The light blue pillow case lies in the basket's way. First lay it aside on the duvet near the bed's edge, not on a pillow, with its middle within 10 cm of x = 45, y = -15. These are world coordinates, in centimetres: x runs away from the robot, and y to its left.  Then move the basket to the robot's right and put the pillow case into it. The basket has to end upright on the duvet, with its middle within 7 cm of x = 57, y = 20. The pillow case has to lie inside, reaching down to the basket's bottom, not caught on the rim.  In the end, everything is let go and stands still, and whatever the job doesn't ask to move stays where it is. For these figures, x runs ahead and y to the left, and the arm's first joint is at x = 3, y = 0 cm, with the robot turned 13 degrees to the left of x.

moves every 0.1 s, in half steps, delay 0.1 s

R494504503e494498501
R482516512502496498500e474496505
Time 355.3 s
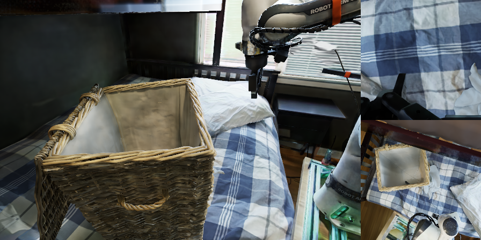C531 R578577425522597507454517413086e656495346

R459538522505490495500e445492512
R431566535505484495500e413490522
R411598545503478493500e383490540
R393630548497472494500e366494566
R377656541490468500500e363502593
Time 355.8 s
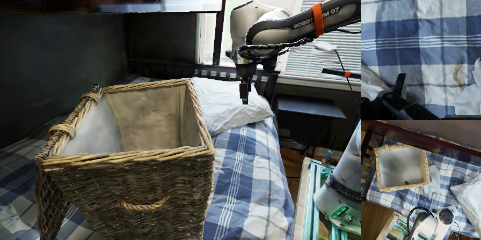C531 R569586428524596513462521410086e646494349

R363670529481466510500e370512620
R350670512473466519500e387524639
R342656495469468528500e412534651
R338628481466470537500e437540654
R332594472466474547500e465544651
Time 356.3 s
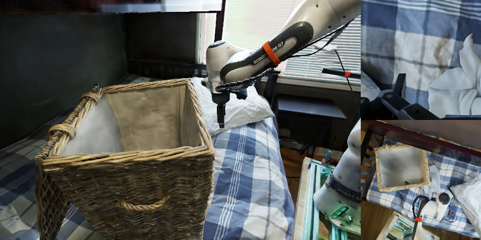C531 R547616429515599507480510403086e627496367

R329556469467478555500e493546650
R336522473468484559500e513546638
R365494484473490552500e524540616
R406482495481494538500e523530581
R441482501488496525500e517520550
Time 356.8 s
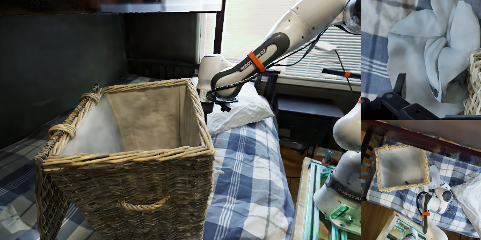C531 R522626424488599492491491401086e624502388

R467486500494496513500
R482488499498498509500
R488490502499498506500
R492490503
R495490505
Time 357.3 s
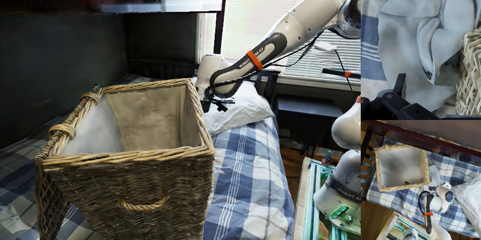C531 R517625423482598488493486401086e625504393

R497492505
R498496502
hold
hold
hold
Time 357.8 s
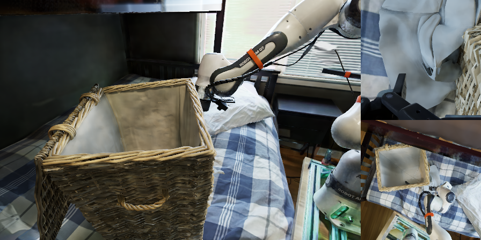C531 R516624424480597488493486401086e626504393

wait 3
R488522500
R475544498
R461570497
R449586497500500498500
R443590498
R441594499
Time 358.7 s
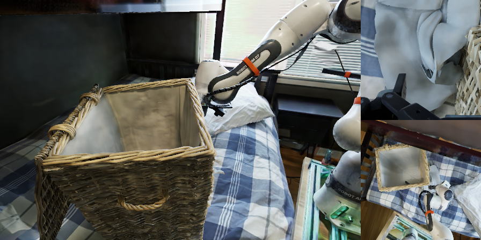C531 R513631423479597488496486401086e623508398

R442596503
R446592504502502498500
R454586504
R464576505
R472564505502504498500
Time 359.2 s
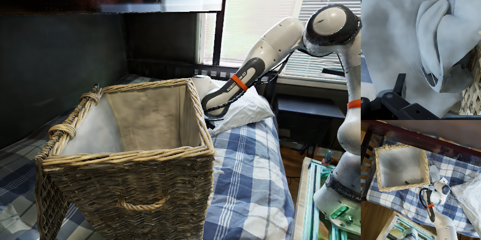C531 R504647421479597486498485401086e613519407

R481554506504506497500
R485540507504506497500
R489534506506506497500
R491530506505504495500
R492530503505504495500
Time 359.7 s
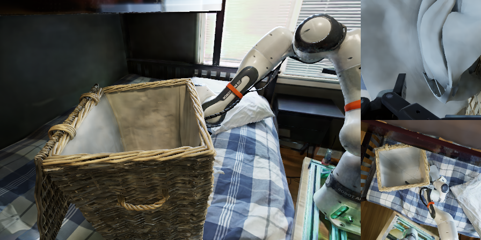C531 R501654421479596485497484401086e609525410

R492530503505504495500
R492532503506504497500
R493532505506504497500
R495526505504504497460
R497520505503504495460
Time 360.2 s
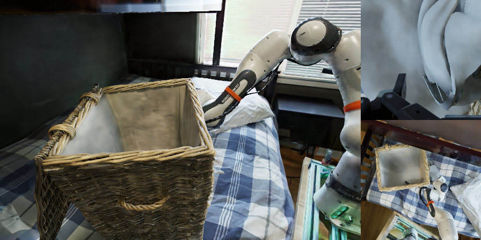C531 R500658421479597485497484401084e607527411

R497516507505504495460
R499512506505504495460
R499512506505504495460
R499512504505504495460
R501512504503504495460
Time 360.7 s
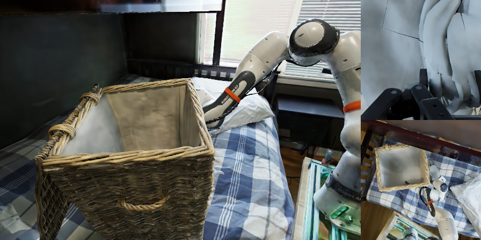C531 R500659421479597486497485401043e606528411

R500508500502502498460
R502506500502502498461
R502506502500502498461
R502506502500502498461
R504506501
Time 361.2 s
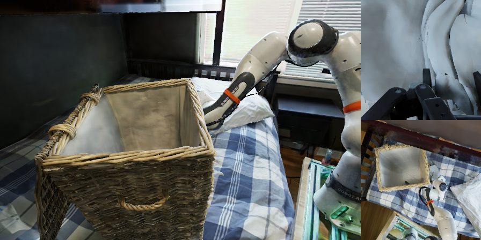C531 R500659421480597487496486401039e605528411

R504504501
R504504501
R504504501
R504504501
R504504501
R504504501
R504504501
R504504501
R504504501
R504504501
R504504501
R525498514
R546492526500504498490
R572486537500512498490
R597480543500518498490
R613476538500520498490
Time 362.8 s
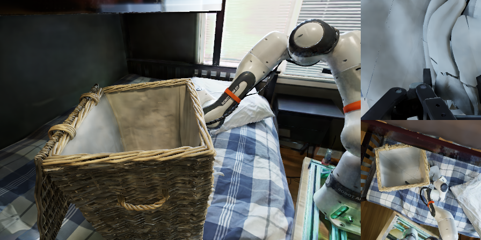C531 R501659424480597488493486401038e606528411

R624476520500526500490
R625474503502534500490
R610474490502532500490
R611474483504536497490
R613474485504538497490
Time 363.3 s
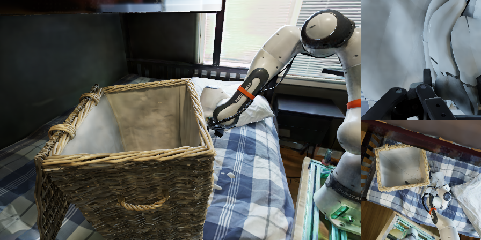C531 R519659431478597491474486405038e616520410

R601474487504534499490
R608474490506536499490
R613476493506540499490
R602476493506536499490
R606476492506538499490
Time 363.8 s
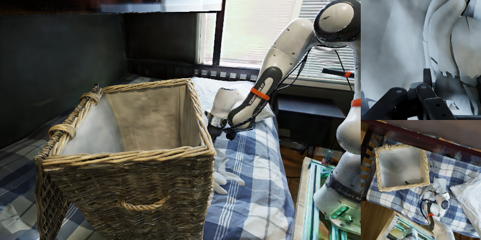C531 R535659430478598497452487413038e620512403

R609474494506540499490
R597476496506536499490
R602476499506538497490
R606476503506542497490
R586478502506534499490
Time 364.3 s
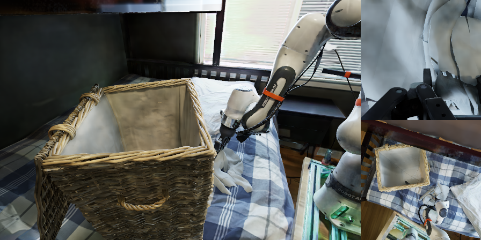C531 R550658431480598503433488427038e623506396

R589478506506538499490
R591478509506544497490
R597480519506550497490
R598478524506552497490
R593476531506554497490
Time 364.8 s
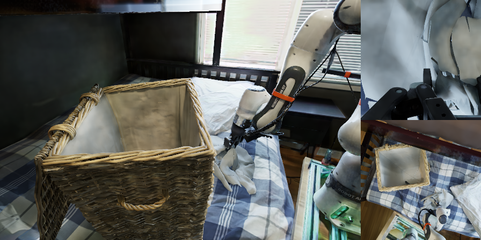C531 R564658434483598508417490445038e624503390

R588476535506554499490
R582478538504554499490
R580480538504552499490
R579482540504552499490
R579484540502552498490
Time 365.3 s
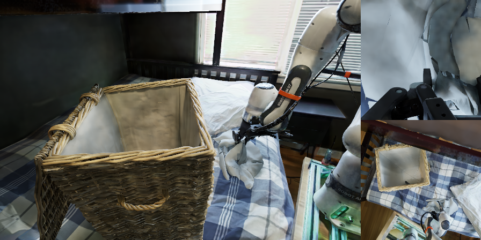C531 R581657444490598515402493481038e626501387

R575484543502552498490
R574484545502552498490
R573484554499552496490
R572486558499552496490
R550488540499538496490
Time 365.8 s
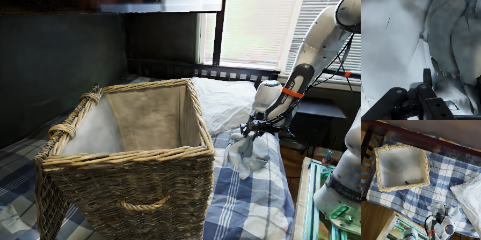C531 R593656453496598519401494512038e628501387

R543494537498534498490
R541498533498532498490
R539502533496532499490
R533504526496524499490
R530510519496518499490
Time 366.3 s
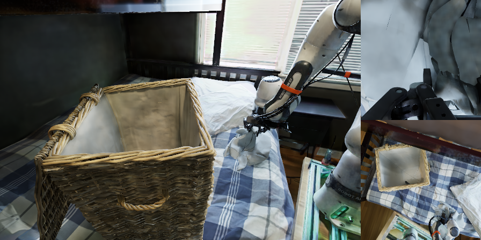C531 R602654463502598520407494536038e629501389

R527514513498514498490
R527518511498512498490
R524516510498508500490
R518516511498506500490
R516514509498506500490
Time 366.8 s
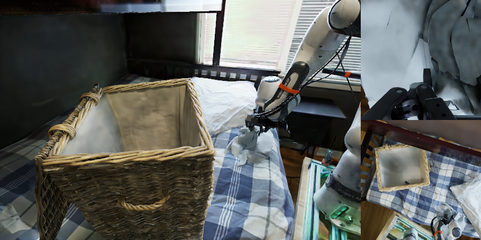C531 R606656466504598519410495544038e628503391

R516514511498508502490
R516512509498506502490
R513510506
R509506502
R506504501
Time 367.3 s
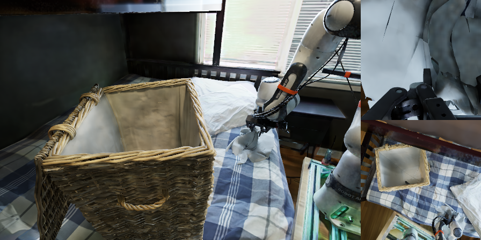C531 R608658468505598519412496546038e627504394

R504502499
R504502497
R504502497
R502502498
R501502496
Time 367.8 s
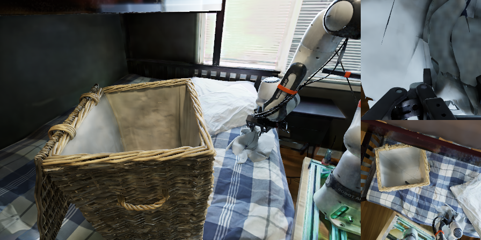C531 R609658468505598518412495548038e628504394

R499502496
R499500496
R499500496
R501500494
R501500494
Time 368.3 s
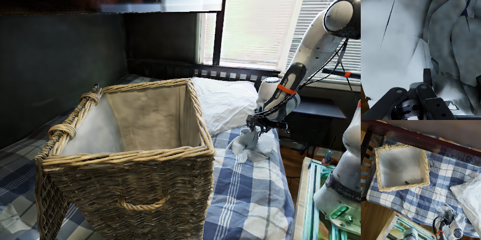C531 R608658469504598518412495547038e628504394

R501500496
R501500496
R501500496
R501500496
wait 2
R502498498500500498539
R502498498500500498539
R502498498500500498539
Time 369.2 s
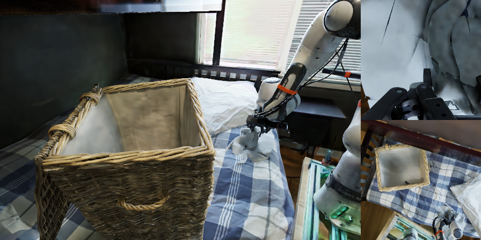C531 R608659468504598518412495547041e628504394

R500498500500500500532
R499496504500500500523
R499496504500500500514
R499496504500500500505
R499496504
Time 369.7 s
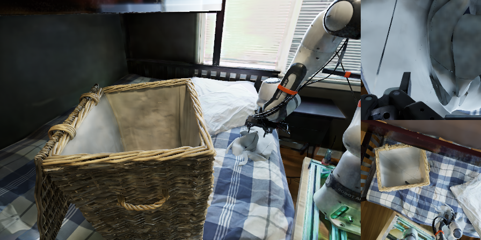C531 R609659467504598518412495547077e628504394

R501496504
R501498504
hold
hold
hold
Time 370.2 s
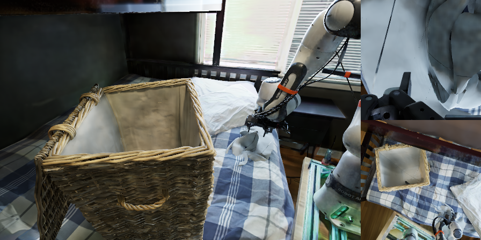C531 R608658468504598518412495546077e628504394

hold
R500476498
R499450496
R499408494
R500374490
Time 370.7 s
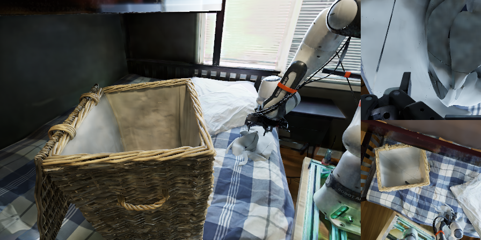C531 R608656468504598517412495547077e630503391

R496348480
R494336467
R485342444500496500500
R476350427500492500500
R464368407498488500500
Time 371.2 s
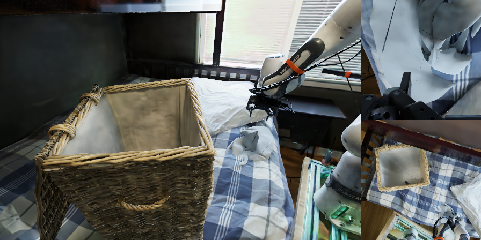C531 R606632467505598517412496547077e637495372

R452382395498486502500
R442396385498486502500
R437404381498484502500
R437408381496484503500
R438410383496484503500
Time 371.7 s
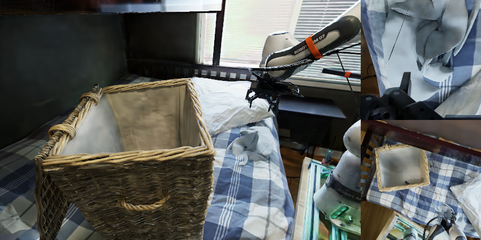C531 R595607448504599514408498538077e648494345

R438410387496484503500
R439410391498484502500
R436406396498484502500
R434404398496484503500
R431404401496486501500
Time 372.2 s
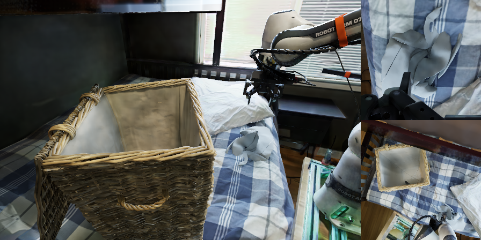C531 R583590426502599511404499527077e657499329

R429404403496486501500
R428406406496486501500
R428406406496488501500
R426406406494490501500
R424404406494492501500
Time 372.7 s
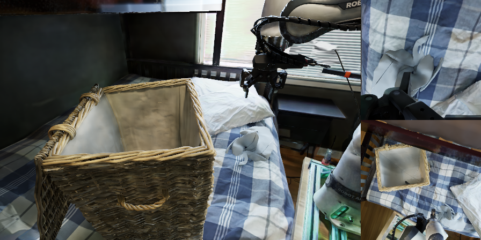C531 R571572405501600508401500513077e663502324

R422404407494492501500
R422404409494492501500
R418404409494492501500
R416404410494492499500
R408408411492494499500
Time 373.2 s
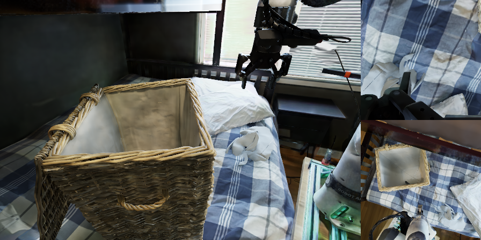C531 R560555385500600506400499502077e663502324

R401410415491494498500
R399426429491496498500
R400440445491498498500
R402452455492500499500
R420466474492504499500
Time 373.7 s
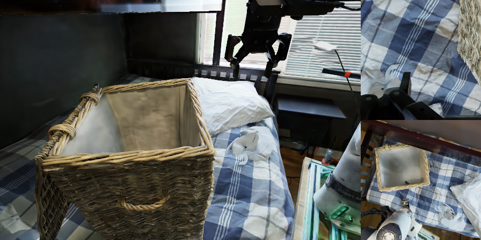C531 R548541368500600504400500493077e657499328

R415478481494504499500
R406486485494506499500
R394490485494506499500
R412492496496508499500
R406502509498510500500
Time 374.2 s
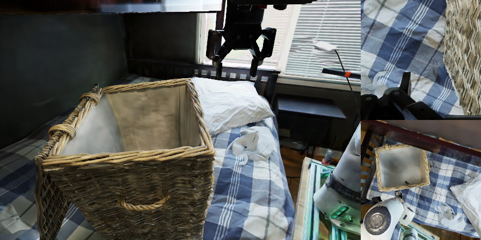C531 R534538359500600500401500488077e647496335

R406508519500510500500
R402512520500510502500
R404514520501510504500
R420508521501512504500
R429506523501512504500
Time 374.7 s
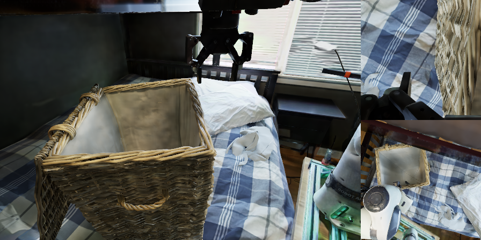C531 R522540357502600499401502487077e637494343

R435504522501512506500
R439504522501512506500
R443506521503512506500
R445506522503510506500
R447506522503510506500
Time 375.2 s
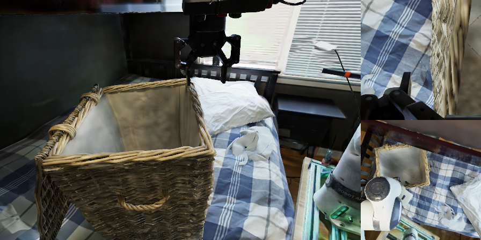C531 R517541357503600499401503488077e631494349

R447506522501512506500
R447506520501512506500
R451506521501512506500
R457504520501510506500
R463504521501510506500
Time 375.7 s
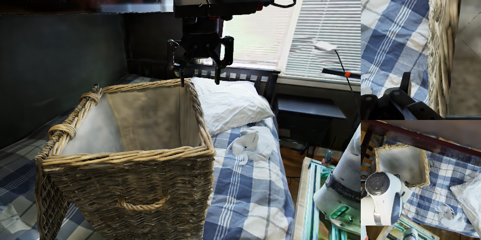C531 R514542357503600499401503488077e628495351

R467502520501512508500
R469502520503512508500
R469502520503512506500
R475504519503510504500
R482504512500506502500
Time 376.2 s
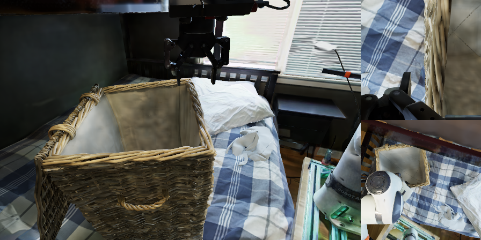C531 R511542358501600500400501491077e627495352

R489502504
R496500501
hold
R504498497
R504498497
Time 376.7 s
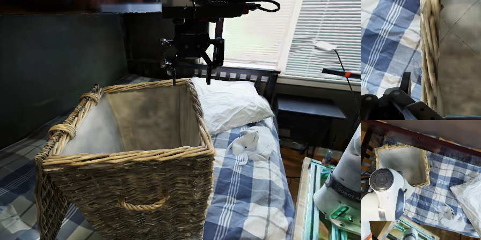C531 R508542360500600500400500493077e625495354

R504500499
R504500501
R504500501
R504500501
R504500501
R504500501
R504500501
R504500501
R504500501
R504500501
R504502501
R504502501
R504502501
R504502501
R508526501500498502500
R513548502
R514574501499496506500
R512584500498496509500
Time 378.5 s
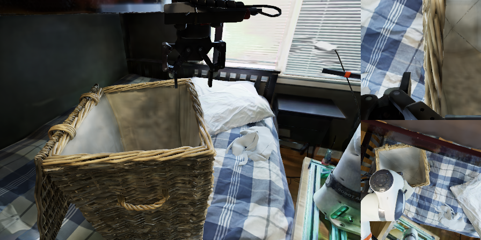C531 R510544360501600501400501493077e626495353

R512578500498496509500
R508570501499496508500
R504558499499496508500
R500550498498496509500
R498540498497496507500
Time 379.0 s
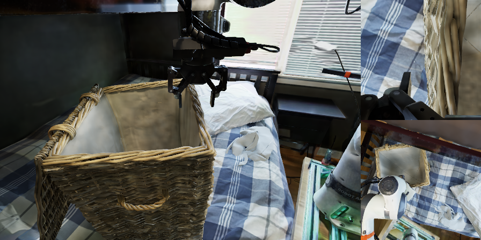C531 R512559360499600501400500493077e631494348

R496528499497496507500
R493522497497496507500
R491518496497496507500
R491518494497496505500
R491518494497496505500
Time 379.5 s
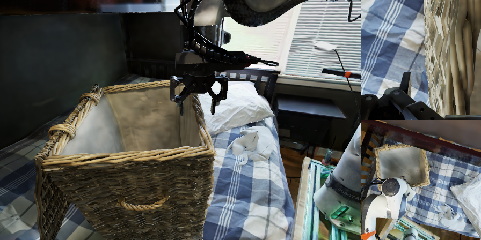C531 R513564361499600501400499493077e633494347

R489520494497496505500
R488518492497496507500
R488512492497496507460
R488506490497496505460
R488502490495496505460
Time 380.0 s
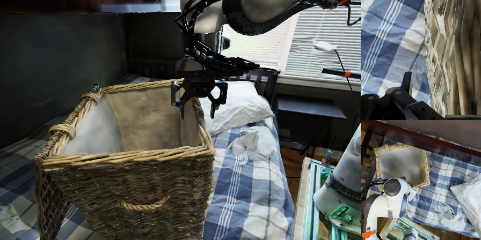C531 R513567361499600501400499493075e633494347

R488500490495496505460
R490500492497496505460
R493500497498496502460
R498500498500498502464
R498500500500500500474
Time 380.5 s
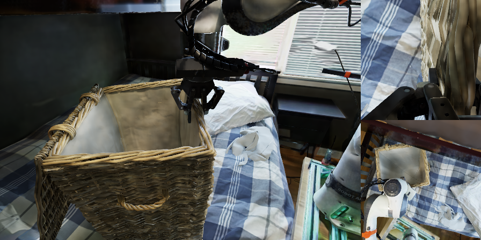C531 R512567360497600500400497491023e633494346

R502500502500500500480
R502500502500500500480
R502500502500500500480
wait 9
R500488500
R500476500
R500462500
R500448500499500504490
R504440524499492504490
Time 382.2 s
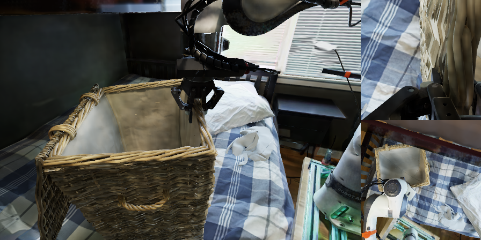C531 R512567360497600500400497491020e633494346

R508430545501484504490
R513422569501478504490
R515414581501474504490
R508416564501480506490
R505414568501480508490
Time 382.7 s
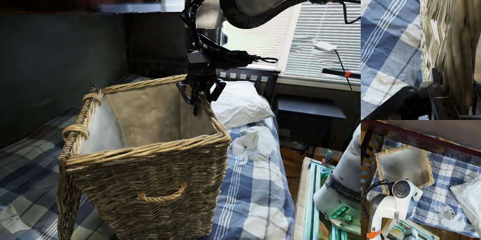C531 R515566368499600498402499480020e634494346

R501412573500478510490
R495414560502484512490
R495416570502482512490
R496418578502478512490
R492418565502482512490
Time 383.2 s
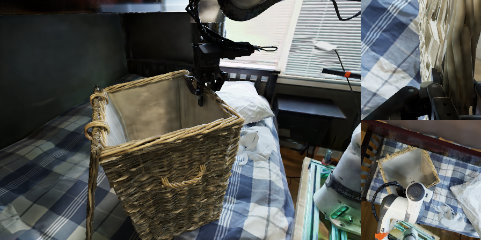C531 R520565381500600497406499465021e634494347

R493420574502480512490
R493422583502480512490
R488424569504484511490
R490426579504484511490
R489428585502482512490
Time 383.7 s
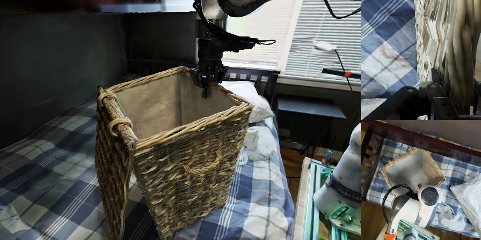C531 R525564394500600496412498452022e634494349

R485428572502486512490
R485430582502484510490
R484430588502482510490
R479430573502486510490
R481430583500486510490
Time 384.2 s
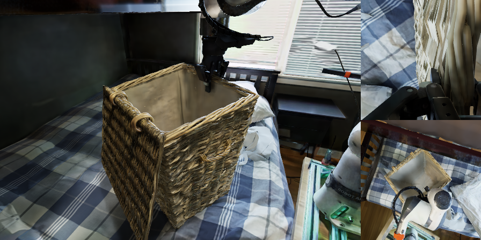C531 R528563405500600496418498443022e634494351

R484430590500486510490
R482430577502488510490
R483430584502488510490
R486430590502486510490
R481432575502488510490
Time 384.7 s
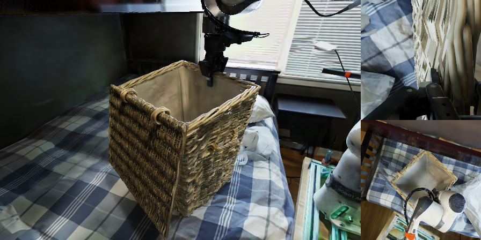C531 R532563418500600496425497434023e632494356

R485432584499488508490
R487434592501486508490
R484434576501490508490
R487440584501490508490
R491444591501488506490
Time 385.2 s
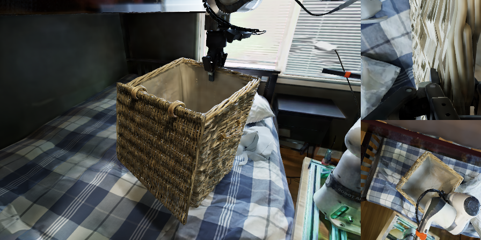C531 R535562432500600496432497427024e630494362

R486444576501490506490
R487458574503492504490
R486470568505494503490
R485478562505494503490
R486478554506498501490
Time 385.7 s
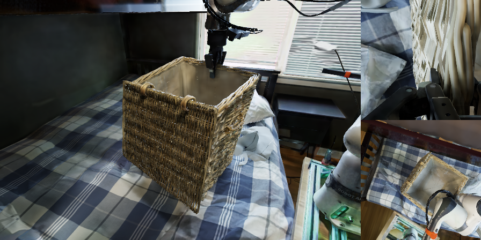C531 R537563442499600495437496422023e628495367

R482486544506500501490
R478490535506500501490
R475496531508500501490
R475502529508500501490
R475506529508500501490
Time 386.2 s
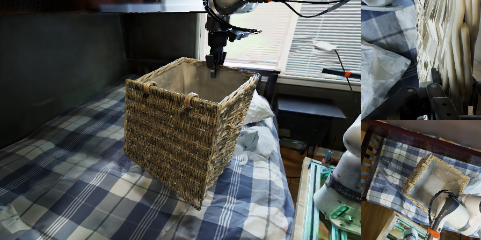C531 R538564446500600496438497421022e628495369

R475512527506500501490
R476518525506500501490
R476522523506500501490
R475522521
R477520517
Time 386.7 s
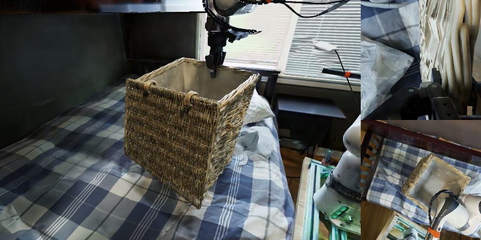C531 R538565447500600498438499421020e628496369

R476520515
R476520513
R476520513
R476520513
R478520512
R477520510
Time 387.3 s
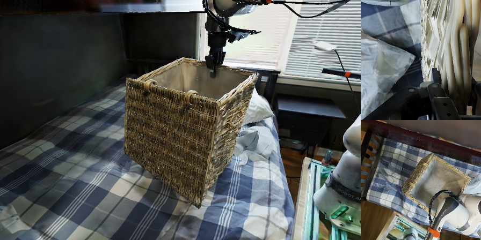C531 R538565448500600499438499421020e628496369

R479518506
R481518506
R480512502
R500500500
R500500500
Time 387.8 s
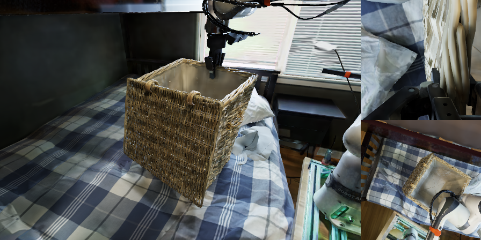C531 R538566450499600500439500421020e627496370

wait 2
R494502499
R489504496
R483506495
R480506493
R480506493
R480506493
R480506493
R480506493
R480506493
R480506493
R480506493
R480506493
R489500498500502498540
R500494500500502498540
R500494500500502498540
R502494500500502498540
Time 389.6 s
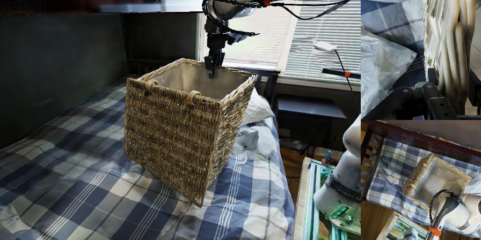C531 R537566450499600500439500421033e627496370

R502476500498502498540
R504456499497502496539
R504426499497502496530
R508404497497502496521
R519388503493506495512
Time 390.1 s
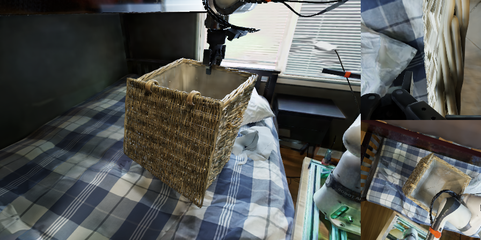C531 R537562451498600501439500421073e627496370

R530380509488510492500
R549410521482518491500
R554444531480522491500
R553476535478524492500
R537494524480520491500
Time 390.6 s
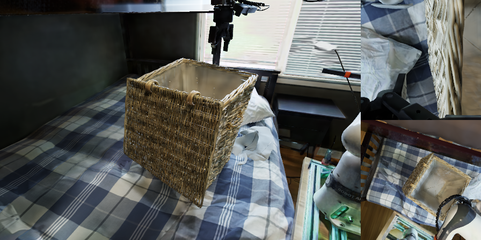C531 R543544453500600499436499424086e627496372

R532498517480520493500
R526496509482518493500
R528492507484518493500
R527490505486516492500
R525492503487516494500
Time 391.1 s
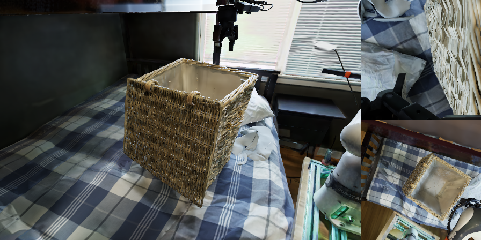C531 R549544458501599490429494430086e626498378

R523492502487514494500
R522494500487514494500
R523494502489514494500
R518494499489514494500
R513494495491512496500
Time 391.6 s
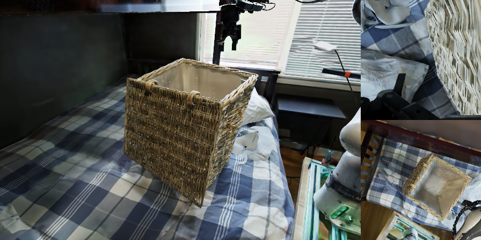C531 R553544460502599486426492433086e626499381

R509494492491510496500
R506494491493508495500
R506494491493508495500
R506494491493508495500
R505494493495506495500
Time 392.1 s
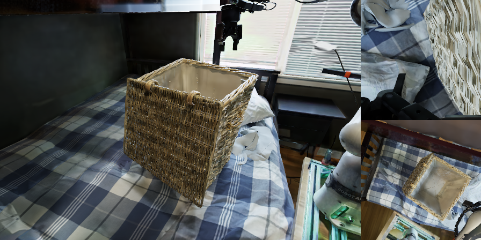C531 R554544460502599485425491435086e626499382

R501496496495504497500
hold
hold
hold
hold
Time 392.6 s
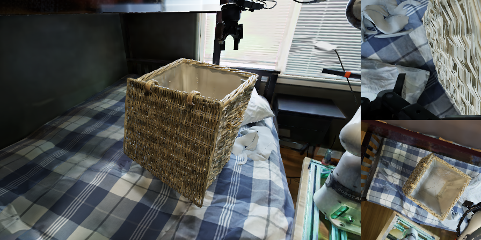C531 R554543460503598482423491437086e625500384

hold
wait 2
R509514506498504498500e503500504
R527554524486514499500e500510524
R555612547467530496500e496526558
R586678567446550494500e495546594
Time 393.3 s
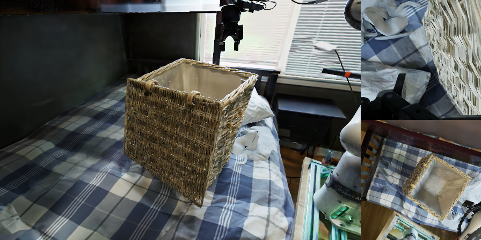C531 R554544460503598481422491438086e625500384

R614734578429566491500e493570625
R584686558446550492500e492560601
R594702546441558489500e491574607
R607710529436568483500e495588607
R638726519431582476500e500602612
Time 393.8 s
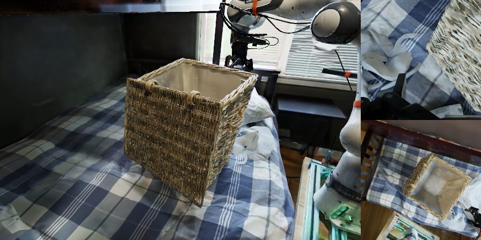C531 R575582473495583445405479478086e624512404

R608670512448562481500e503580583
R615670505449562479500e505588580
R611656494453562476500e505588570
R616646489454564472500e507588562
R612630487461558475500e508580553
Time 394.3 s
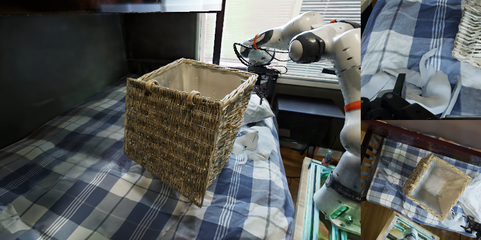C531 R599617475475561425404494526086e624528420

R581592487472542481500e507558537
R541550490484524489500e504532520
R509514494493512493500
R495494497497506496500
R494490499
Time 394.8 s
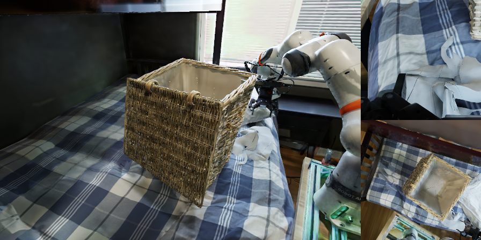C531 R612633474465553423411508545086e625539427

R498490498
R500492498
R502492498
R502492498
R501494496
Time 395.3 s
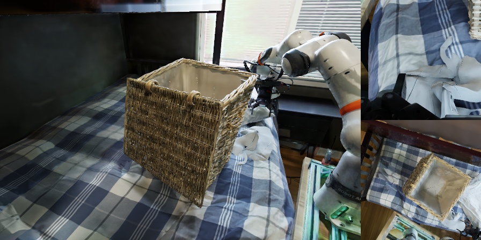C531 R611632474466553423412510546086e625539427

R501496496
R499500496
R499502496
R497502496
hold
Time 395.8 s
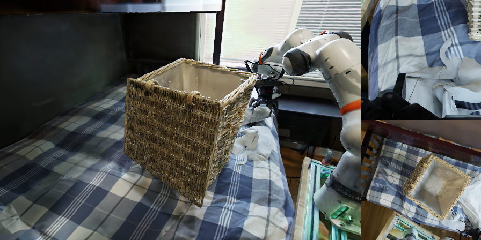C531 R612631474464553423412509547086e625538426

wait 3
R501502504
R503504504
R503504504
R503504504
R500504502
hold
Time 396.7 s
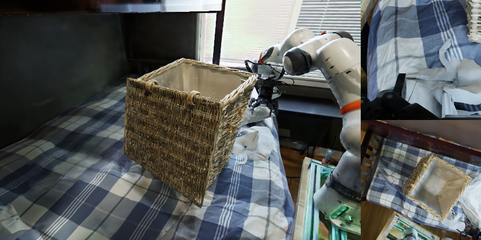C531 R612631473464552423412509547086e625538426

hold
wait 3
R499518494
R496536489500502500500
R494564481498504500500
R491584473498506500500
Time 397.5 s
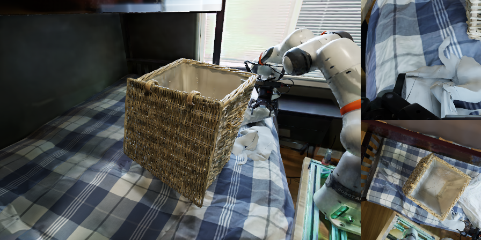C531 R611634473464553424413509548086e625538426

R492572477
R490574477
R490570479500502502500
R489562484
R491558483
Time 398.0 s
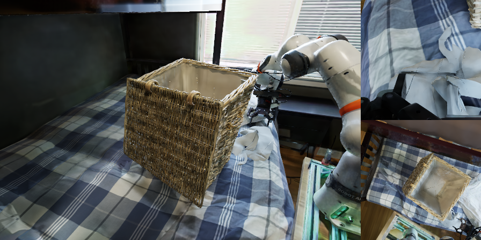C531 R610645469462553424415511551086e624540427

R494552487
R496546489
R496540491
R499532494
R499528496
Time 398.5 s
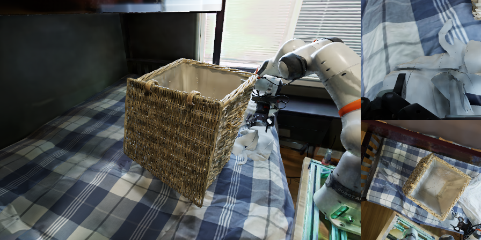C531 R608653466461553424415511552086e623543428

R499526496
R497528496
R497530494
R499530494
R499524496503498506460
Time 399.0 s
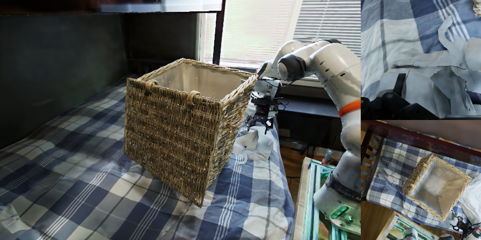C531 R608657466461553425415511552086e622544428

R502518498503498506460
R502514500503498506460
R502512500503498504460
R502510500501498504460
R504510499501496504460
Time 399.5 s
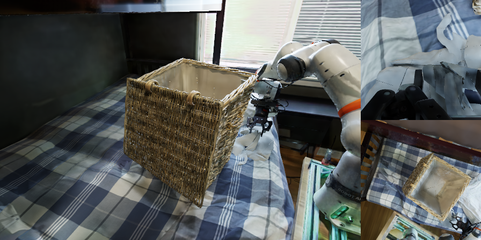C531 R607658465460553425415510552050e622544429

R506510499500498502460
R504510499500498500464
R500512500500498500468
R498512500500498500468
R498512500500498500468
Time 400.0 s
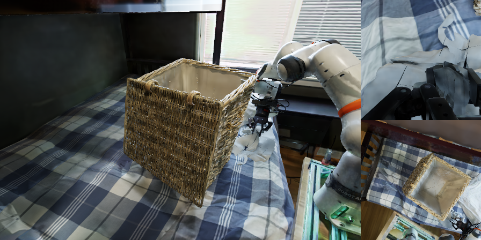C531 R608658465460553425415509552032e622545429

R498512500
R498512500
R498512500
R498512500
R498512500
R498512500
R498512500
R498512500
R498512500
R498512500
R498512500
R498512500
R503486504
R506462509
R511420516502498500490
R515382524504500499470
R516348530504500499474
R517324527502500498477
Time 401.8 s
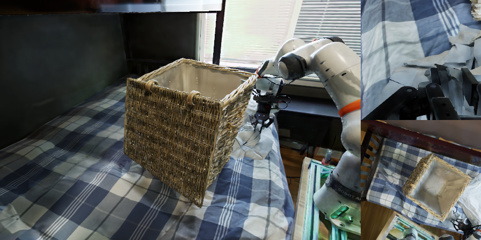C531 R609651467459553426415508552022e622541427

R514314522499500496480
R512314518499502494480
R505318515499502494480
R498322513497502492490
R496324511497504492490
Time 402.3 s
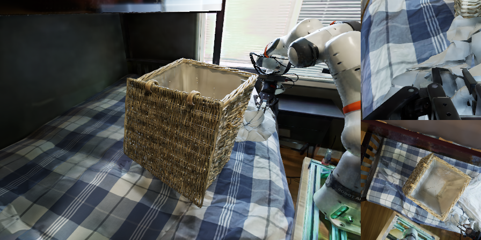C531 R611621473458555428416505554020e626528421

R494326511497504492490
R494326511497504492490
R494326511497506492490
R492324510497508494490
R489324506497512496490
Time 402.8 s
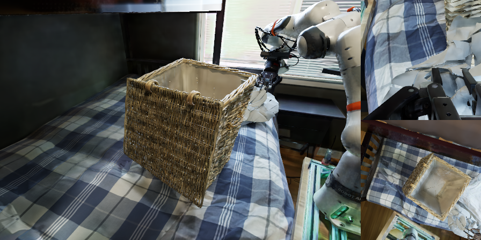C531 R608591476457557430417505555020e629520415

R488324500498516498490
R486324492498520498490
R485324484498524500490
R484324479498524500490
R483324475498526500490
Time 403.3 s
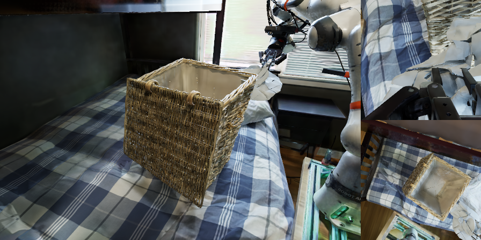C531 R605562477449557436422502563020e633514409

R483324473498526500490
R482326471498526500490
R484326470496526501490
R484328470496524501490
R484330470496524501490
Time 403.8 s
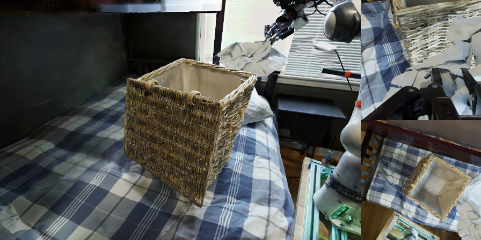C531 R600532474438557446434498575020e638506400

R474340460500516500490
R464350450504508499490
R449388436510494500490
R438424428514482499490
R439456432514478497490
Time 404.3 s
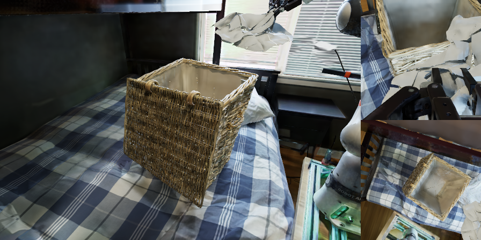C531 R594505467432557453439490578020e640502393

R437478432518474497490
R437492434522470498490
R449496444520472500490
R448496440523472502490
R448496437523470502490
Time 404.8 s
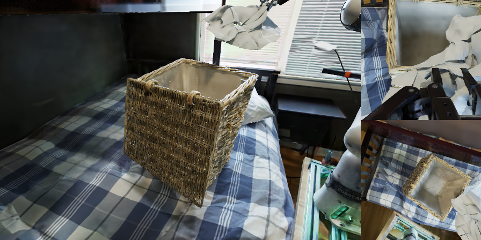C531 R581501456440562449426482565020e637500388

R457498443521474502490
R452496438521472502490
R449496434523468504490
R459498443521472502490
R454498439523472504490
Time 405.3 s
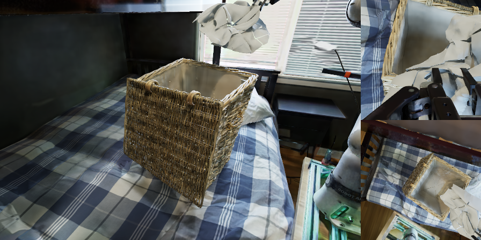C531 R571501447448566447417473548020e635498384

R449498436525470503490
R457498445521474502490
R454498439523472502490
R452498438525470503490
R460498448523474504490
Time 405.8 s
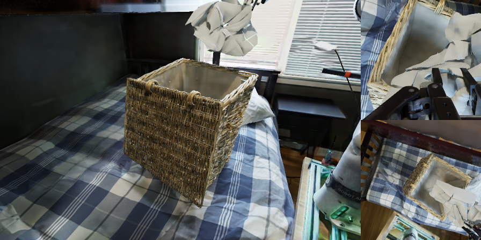C531 R560500437456572447410466528020e633497379

R455500445525470502490
R453504442529466501490
R466504458524474500490
R464512462528474495490
R469518465533472492490
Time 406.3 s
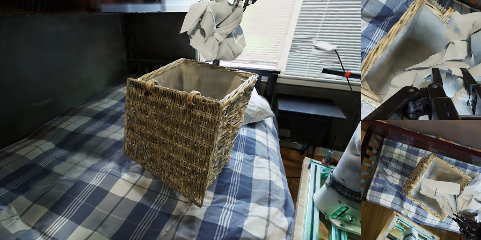C531 R549501425466579450408462503020e631496375

R473528473538468487490
R473534475541468482490
R478540480543468478490
R481542487543470478490
R489526496532480484490
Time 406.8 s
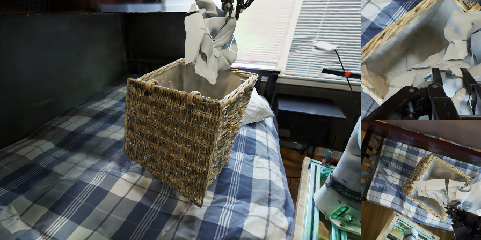C531 R543509418484591463406474477020e628496372

R492524499528482487490
R496524503526484487490
R496526503524484487490
R498520500521486490490
R500516500519488492490
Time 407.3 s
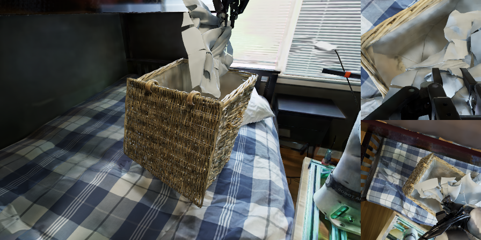C531 R540514416496597477408487462020e626496370

R503514504517490493490
R505512503517490493490
R504512501517490493490
R504510499517490493490
R506508501515492493490
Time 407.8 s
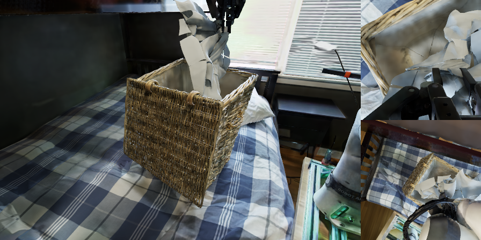C531 R538518416501599484411494456020e625496369

R511502502511494496490
R511498506508498499490
R514496508506500499490
R514494510506500499490
R514494510506500499490
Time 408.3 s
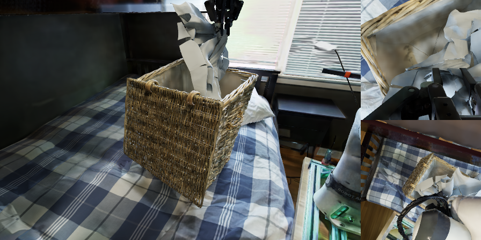C531 R537519414504599488412498452020e625496368

R514494508506500501490
R511494506
R509496502
R504498501
hold
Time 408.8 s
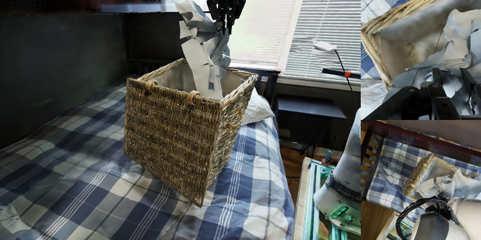C531 R539518415504599491412499452020e626496367

hold
hold
hold
hold
hold
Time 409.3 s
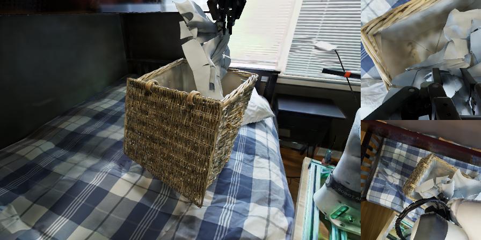C531 R539519415504599491412499452020e627495366

hold
R495506497503494495490
R490514492506488489490
R485526484513480481490
R480536477516474477490
R478544469519468470490
R478546468520466468490
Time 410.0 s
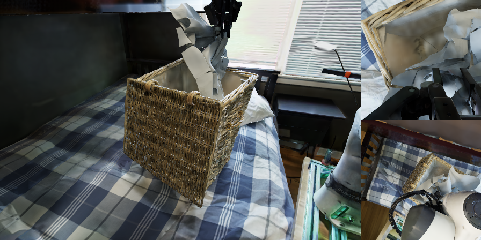C531 R537522414512599499418509444020e624496366

R480548467520464468490
R482548467520464466490
R487562472521466470490
R492576477521468472490
R495568487517476481490
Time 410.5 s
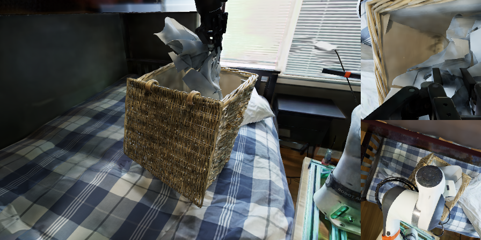C531 R532531409527595516434531431020e619497364

R501576494512482488490
R506580501507488493490
R511588506505490495490
R517566503504494497490
R519568505500496500490
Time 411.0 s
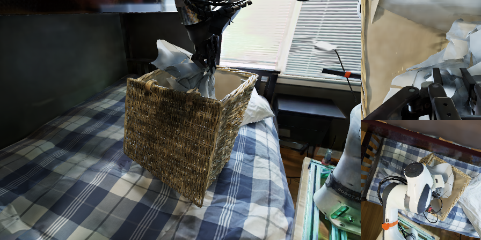C531 R528548407533590527447541426019e620497362

R520572507496500503490
R518582511493502505490
R518564507492502503490
R517570503491504504490
R514574499489504506490
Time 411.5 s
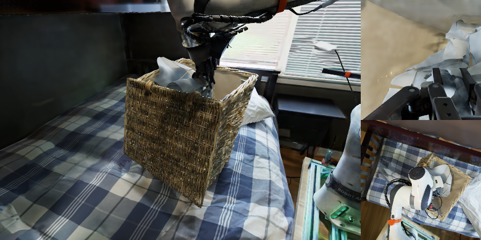C531 R529560410532591527449541425019e622496362

R512584500487504506490
R514564497489504506490
R514568499489506506490
R512572498487506506490
R510584500485506507490
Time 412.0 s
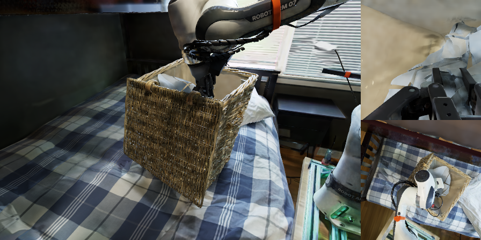C531 R529576411530593523448536423019e622496363

R510564498489504504490
R508568501489504504490
R504574499487504505490
R500588502485504505490
R502570502487504505490
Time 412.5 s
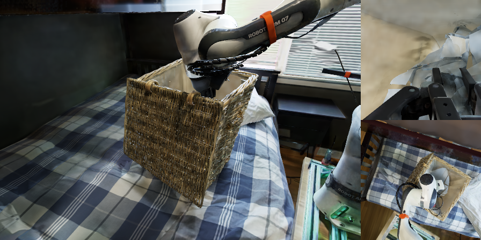C531 R530588412528594518446531422019e622496364

R500574502489504504490
R500572500489504504490
R500570500489504504490
R500564500488506502490
R502546500490506502490
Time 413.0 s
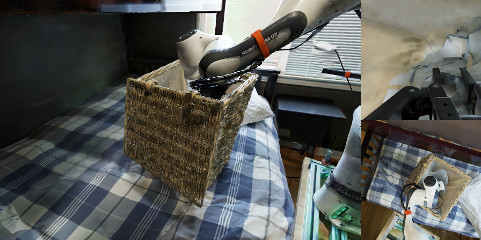C531 R530602414526596514446526420019e619497366

R500536498490504502490
R499530496490504502490
R499528496490504502490
R499526496492504501490
R500526498492504501490
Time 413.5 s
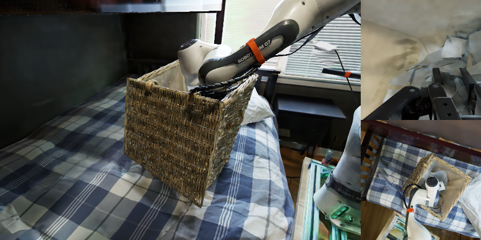C531 R530610415525596510445523420019e617498368

R500524498492504501490
R500524498492504501490
R500522498492504501490
R501516496494504501490
R501510496494504501490
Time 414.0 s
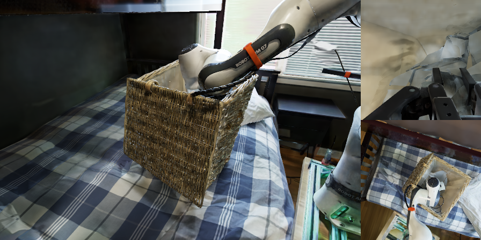C531 R530614415524597509445521419019e616499369

R501506494494504501490
R501504494496504501490
R501502494496504501490
R501502494496504501490
R501502496496504501490
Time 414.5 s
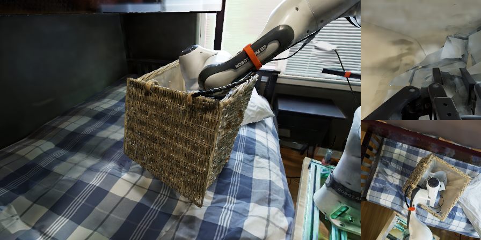C531 R530615415524597508444521419019e615499369

hold
hold
R497500496
R497500496
hold
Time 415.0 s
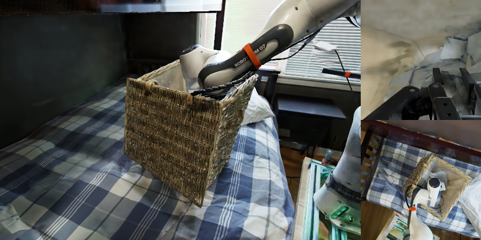C531 R531615415524597506443519420019e615499369

hold
hold
hold
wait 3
R500500500500500498540
R500500500500500498540
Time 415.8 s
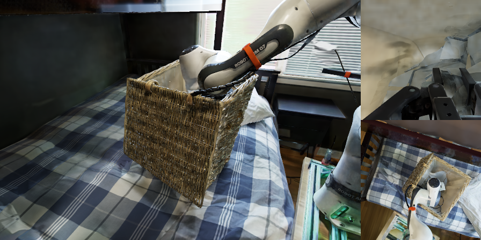C531 R531615415524597506443519420019e615499369

R500498500500500498540
R500498500500500500540
R500498500500500500540
R500498500500500500532
R500498500500500500523
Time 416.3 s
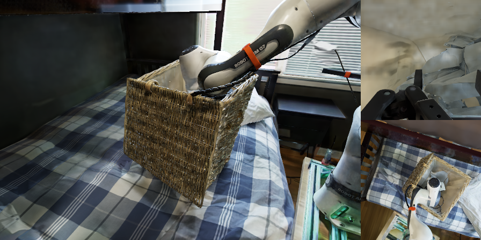C531 R531615415524597506443519420054e615499369

R500498500500500500514
R500498500500500500505
hold
hold
hold
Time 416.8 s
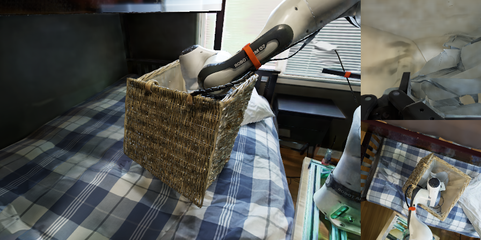C531 R530615415524597506443519420077e615499369

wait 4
R500478498
R501456494
R500420488500502502500
R501392484501502504500
R502368479503502506500
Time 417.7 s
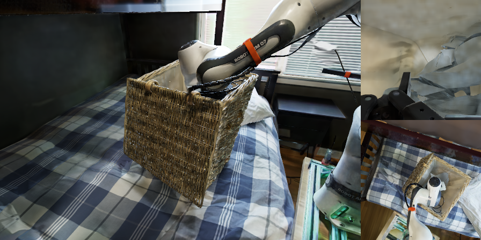C531 R530611414524597506443519420077e616499369

R504358477503502506500
R506354477503502506500
R506356477503504506500
R504360479503504506500
R502362479501504506500
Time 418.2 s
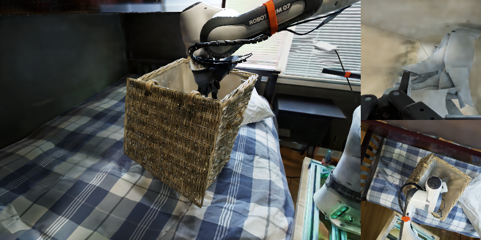C531 R530583410522597507441519422077e625495363

R501364484501504508500
R499364486501504508500
R503364495498504513500
R505362503495502515500
R510364519490502522500
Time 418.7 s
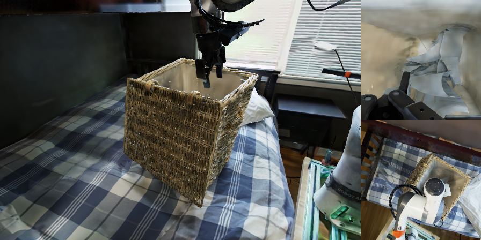C531 R531556407517598506438516423077e631494360

R516364534487500527500
R520372543485500527500
R521380547483500530500
R512420534490500520500
R504458524494500511500
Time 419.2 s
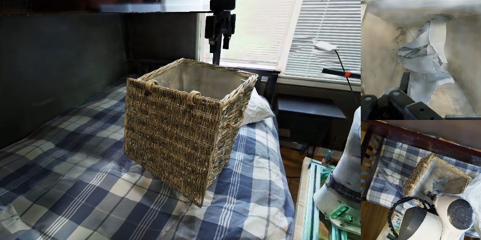C531 R534531411500600498437498422077e635493360

R496490513
R493506507
R494508509
R494508509
R494506509
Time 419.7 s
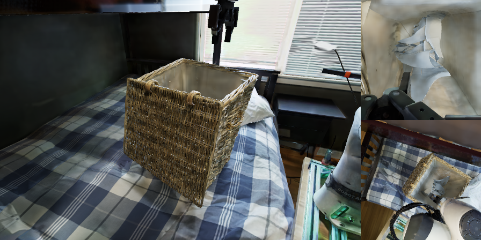C531 R535527412497600496438495422077e636493360

R496502509
R495498507
R497496505
R496498503
R498498500
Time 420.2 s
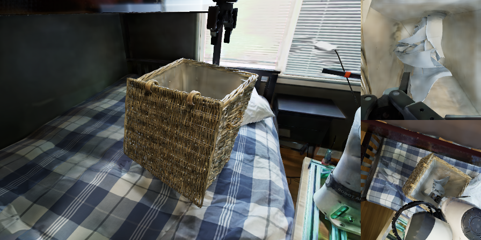C531 R535528414497600496437495422077e635494361

hold
hold
hold
hold
hold
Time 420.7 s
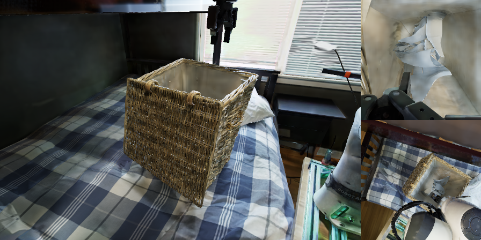C531 R535528413497600496437495422077e635494361

hold
hold
hold
hold
hold
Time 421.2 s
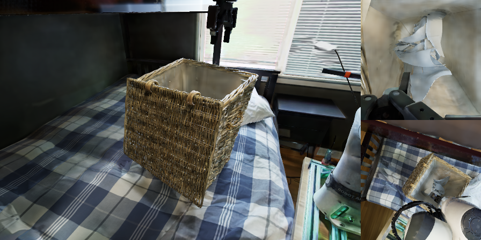C531 R534528414497600496437495422077e635494361

hold
hold
hold
hold
hold
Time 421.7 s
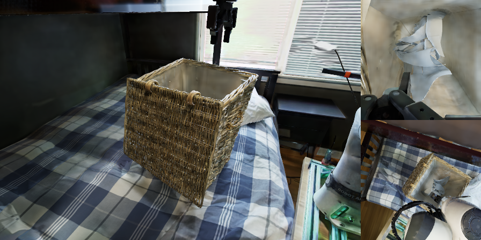C531 R534528414497600496437495422077e635494361

done
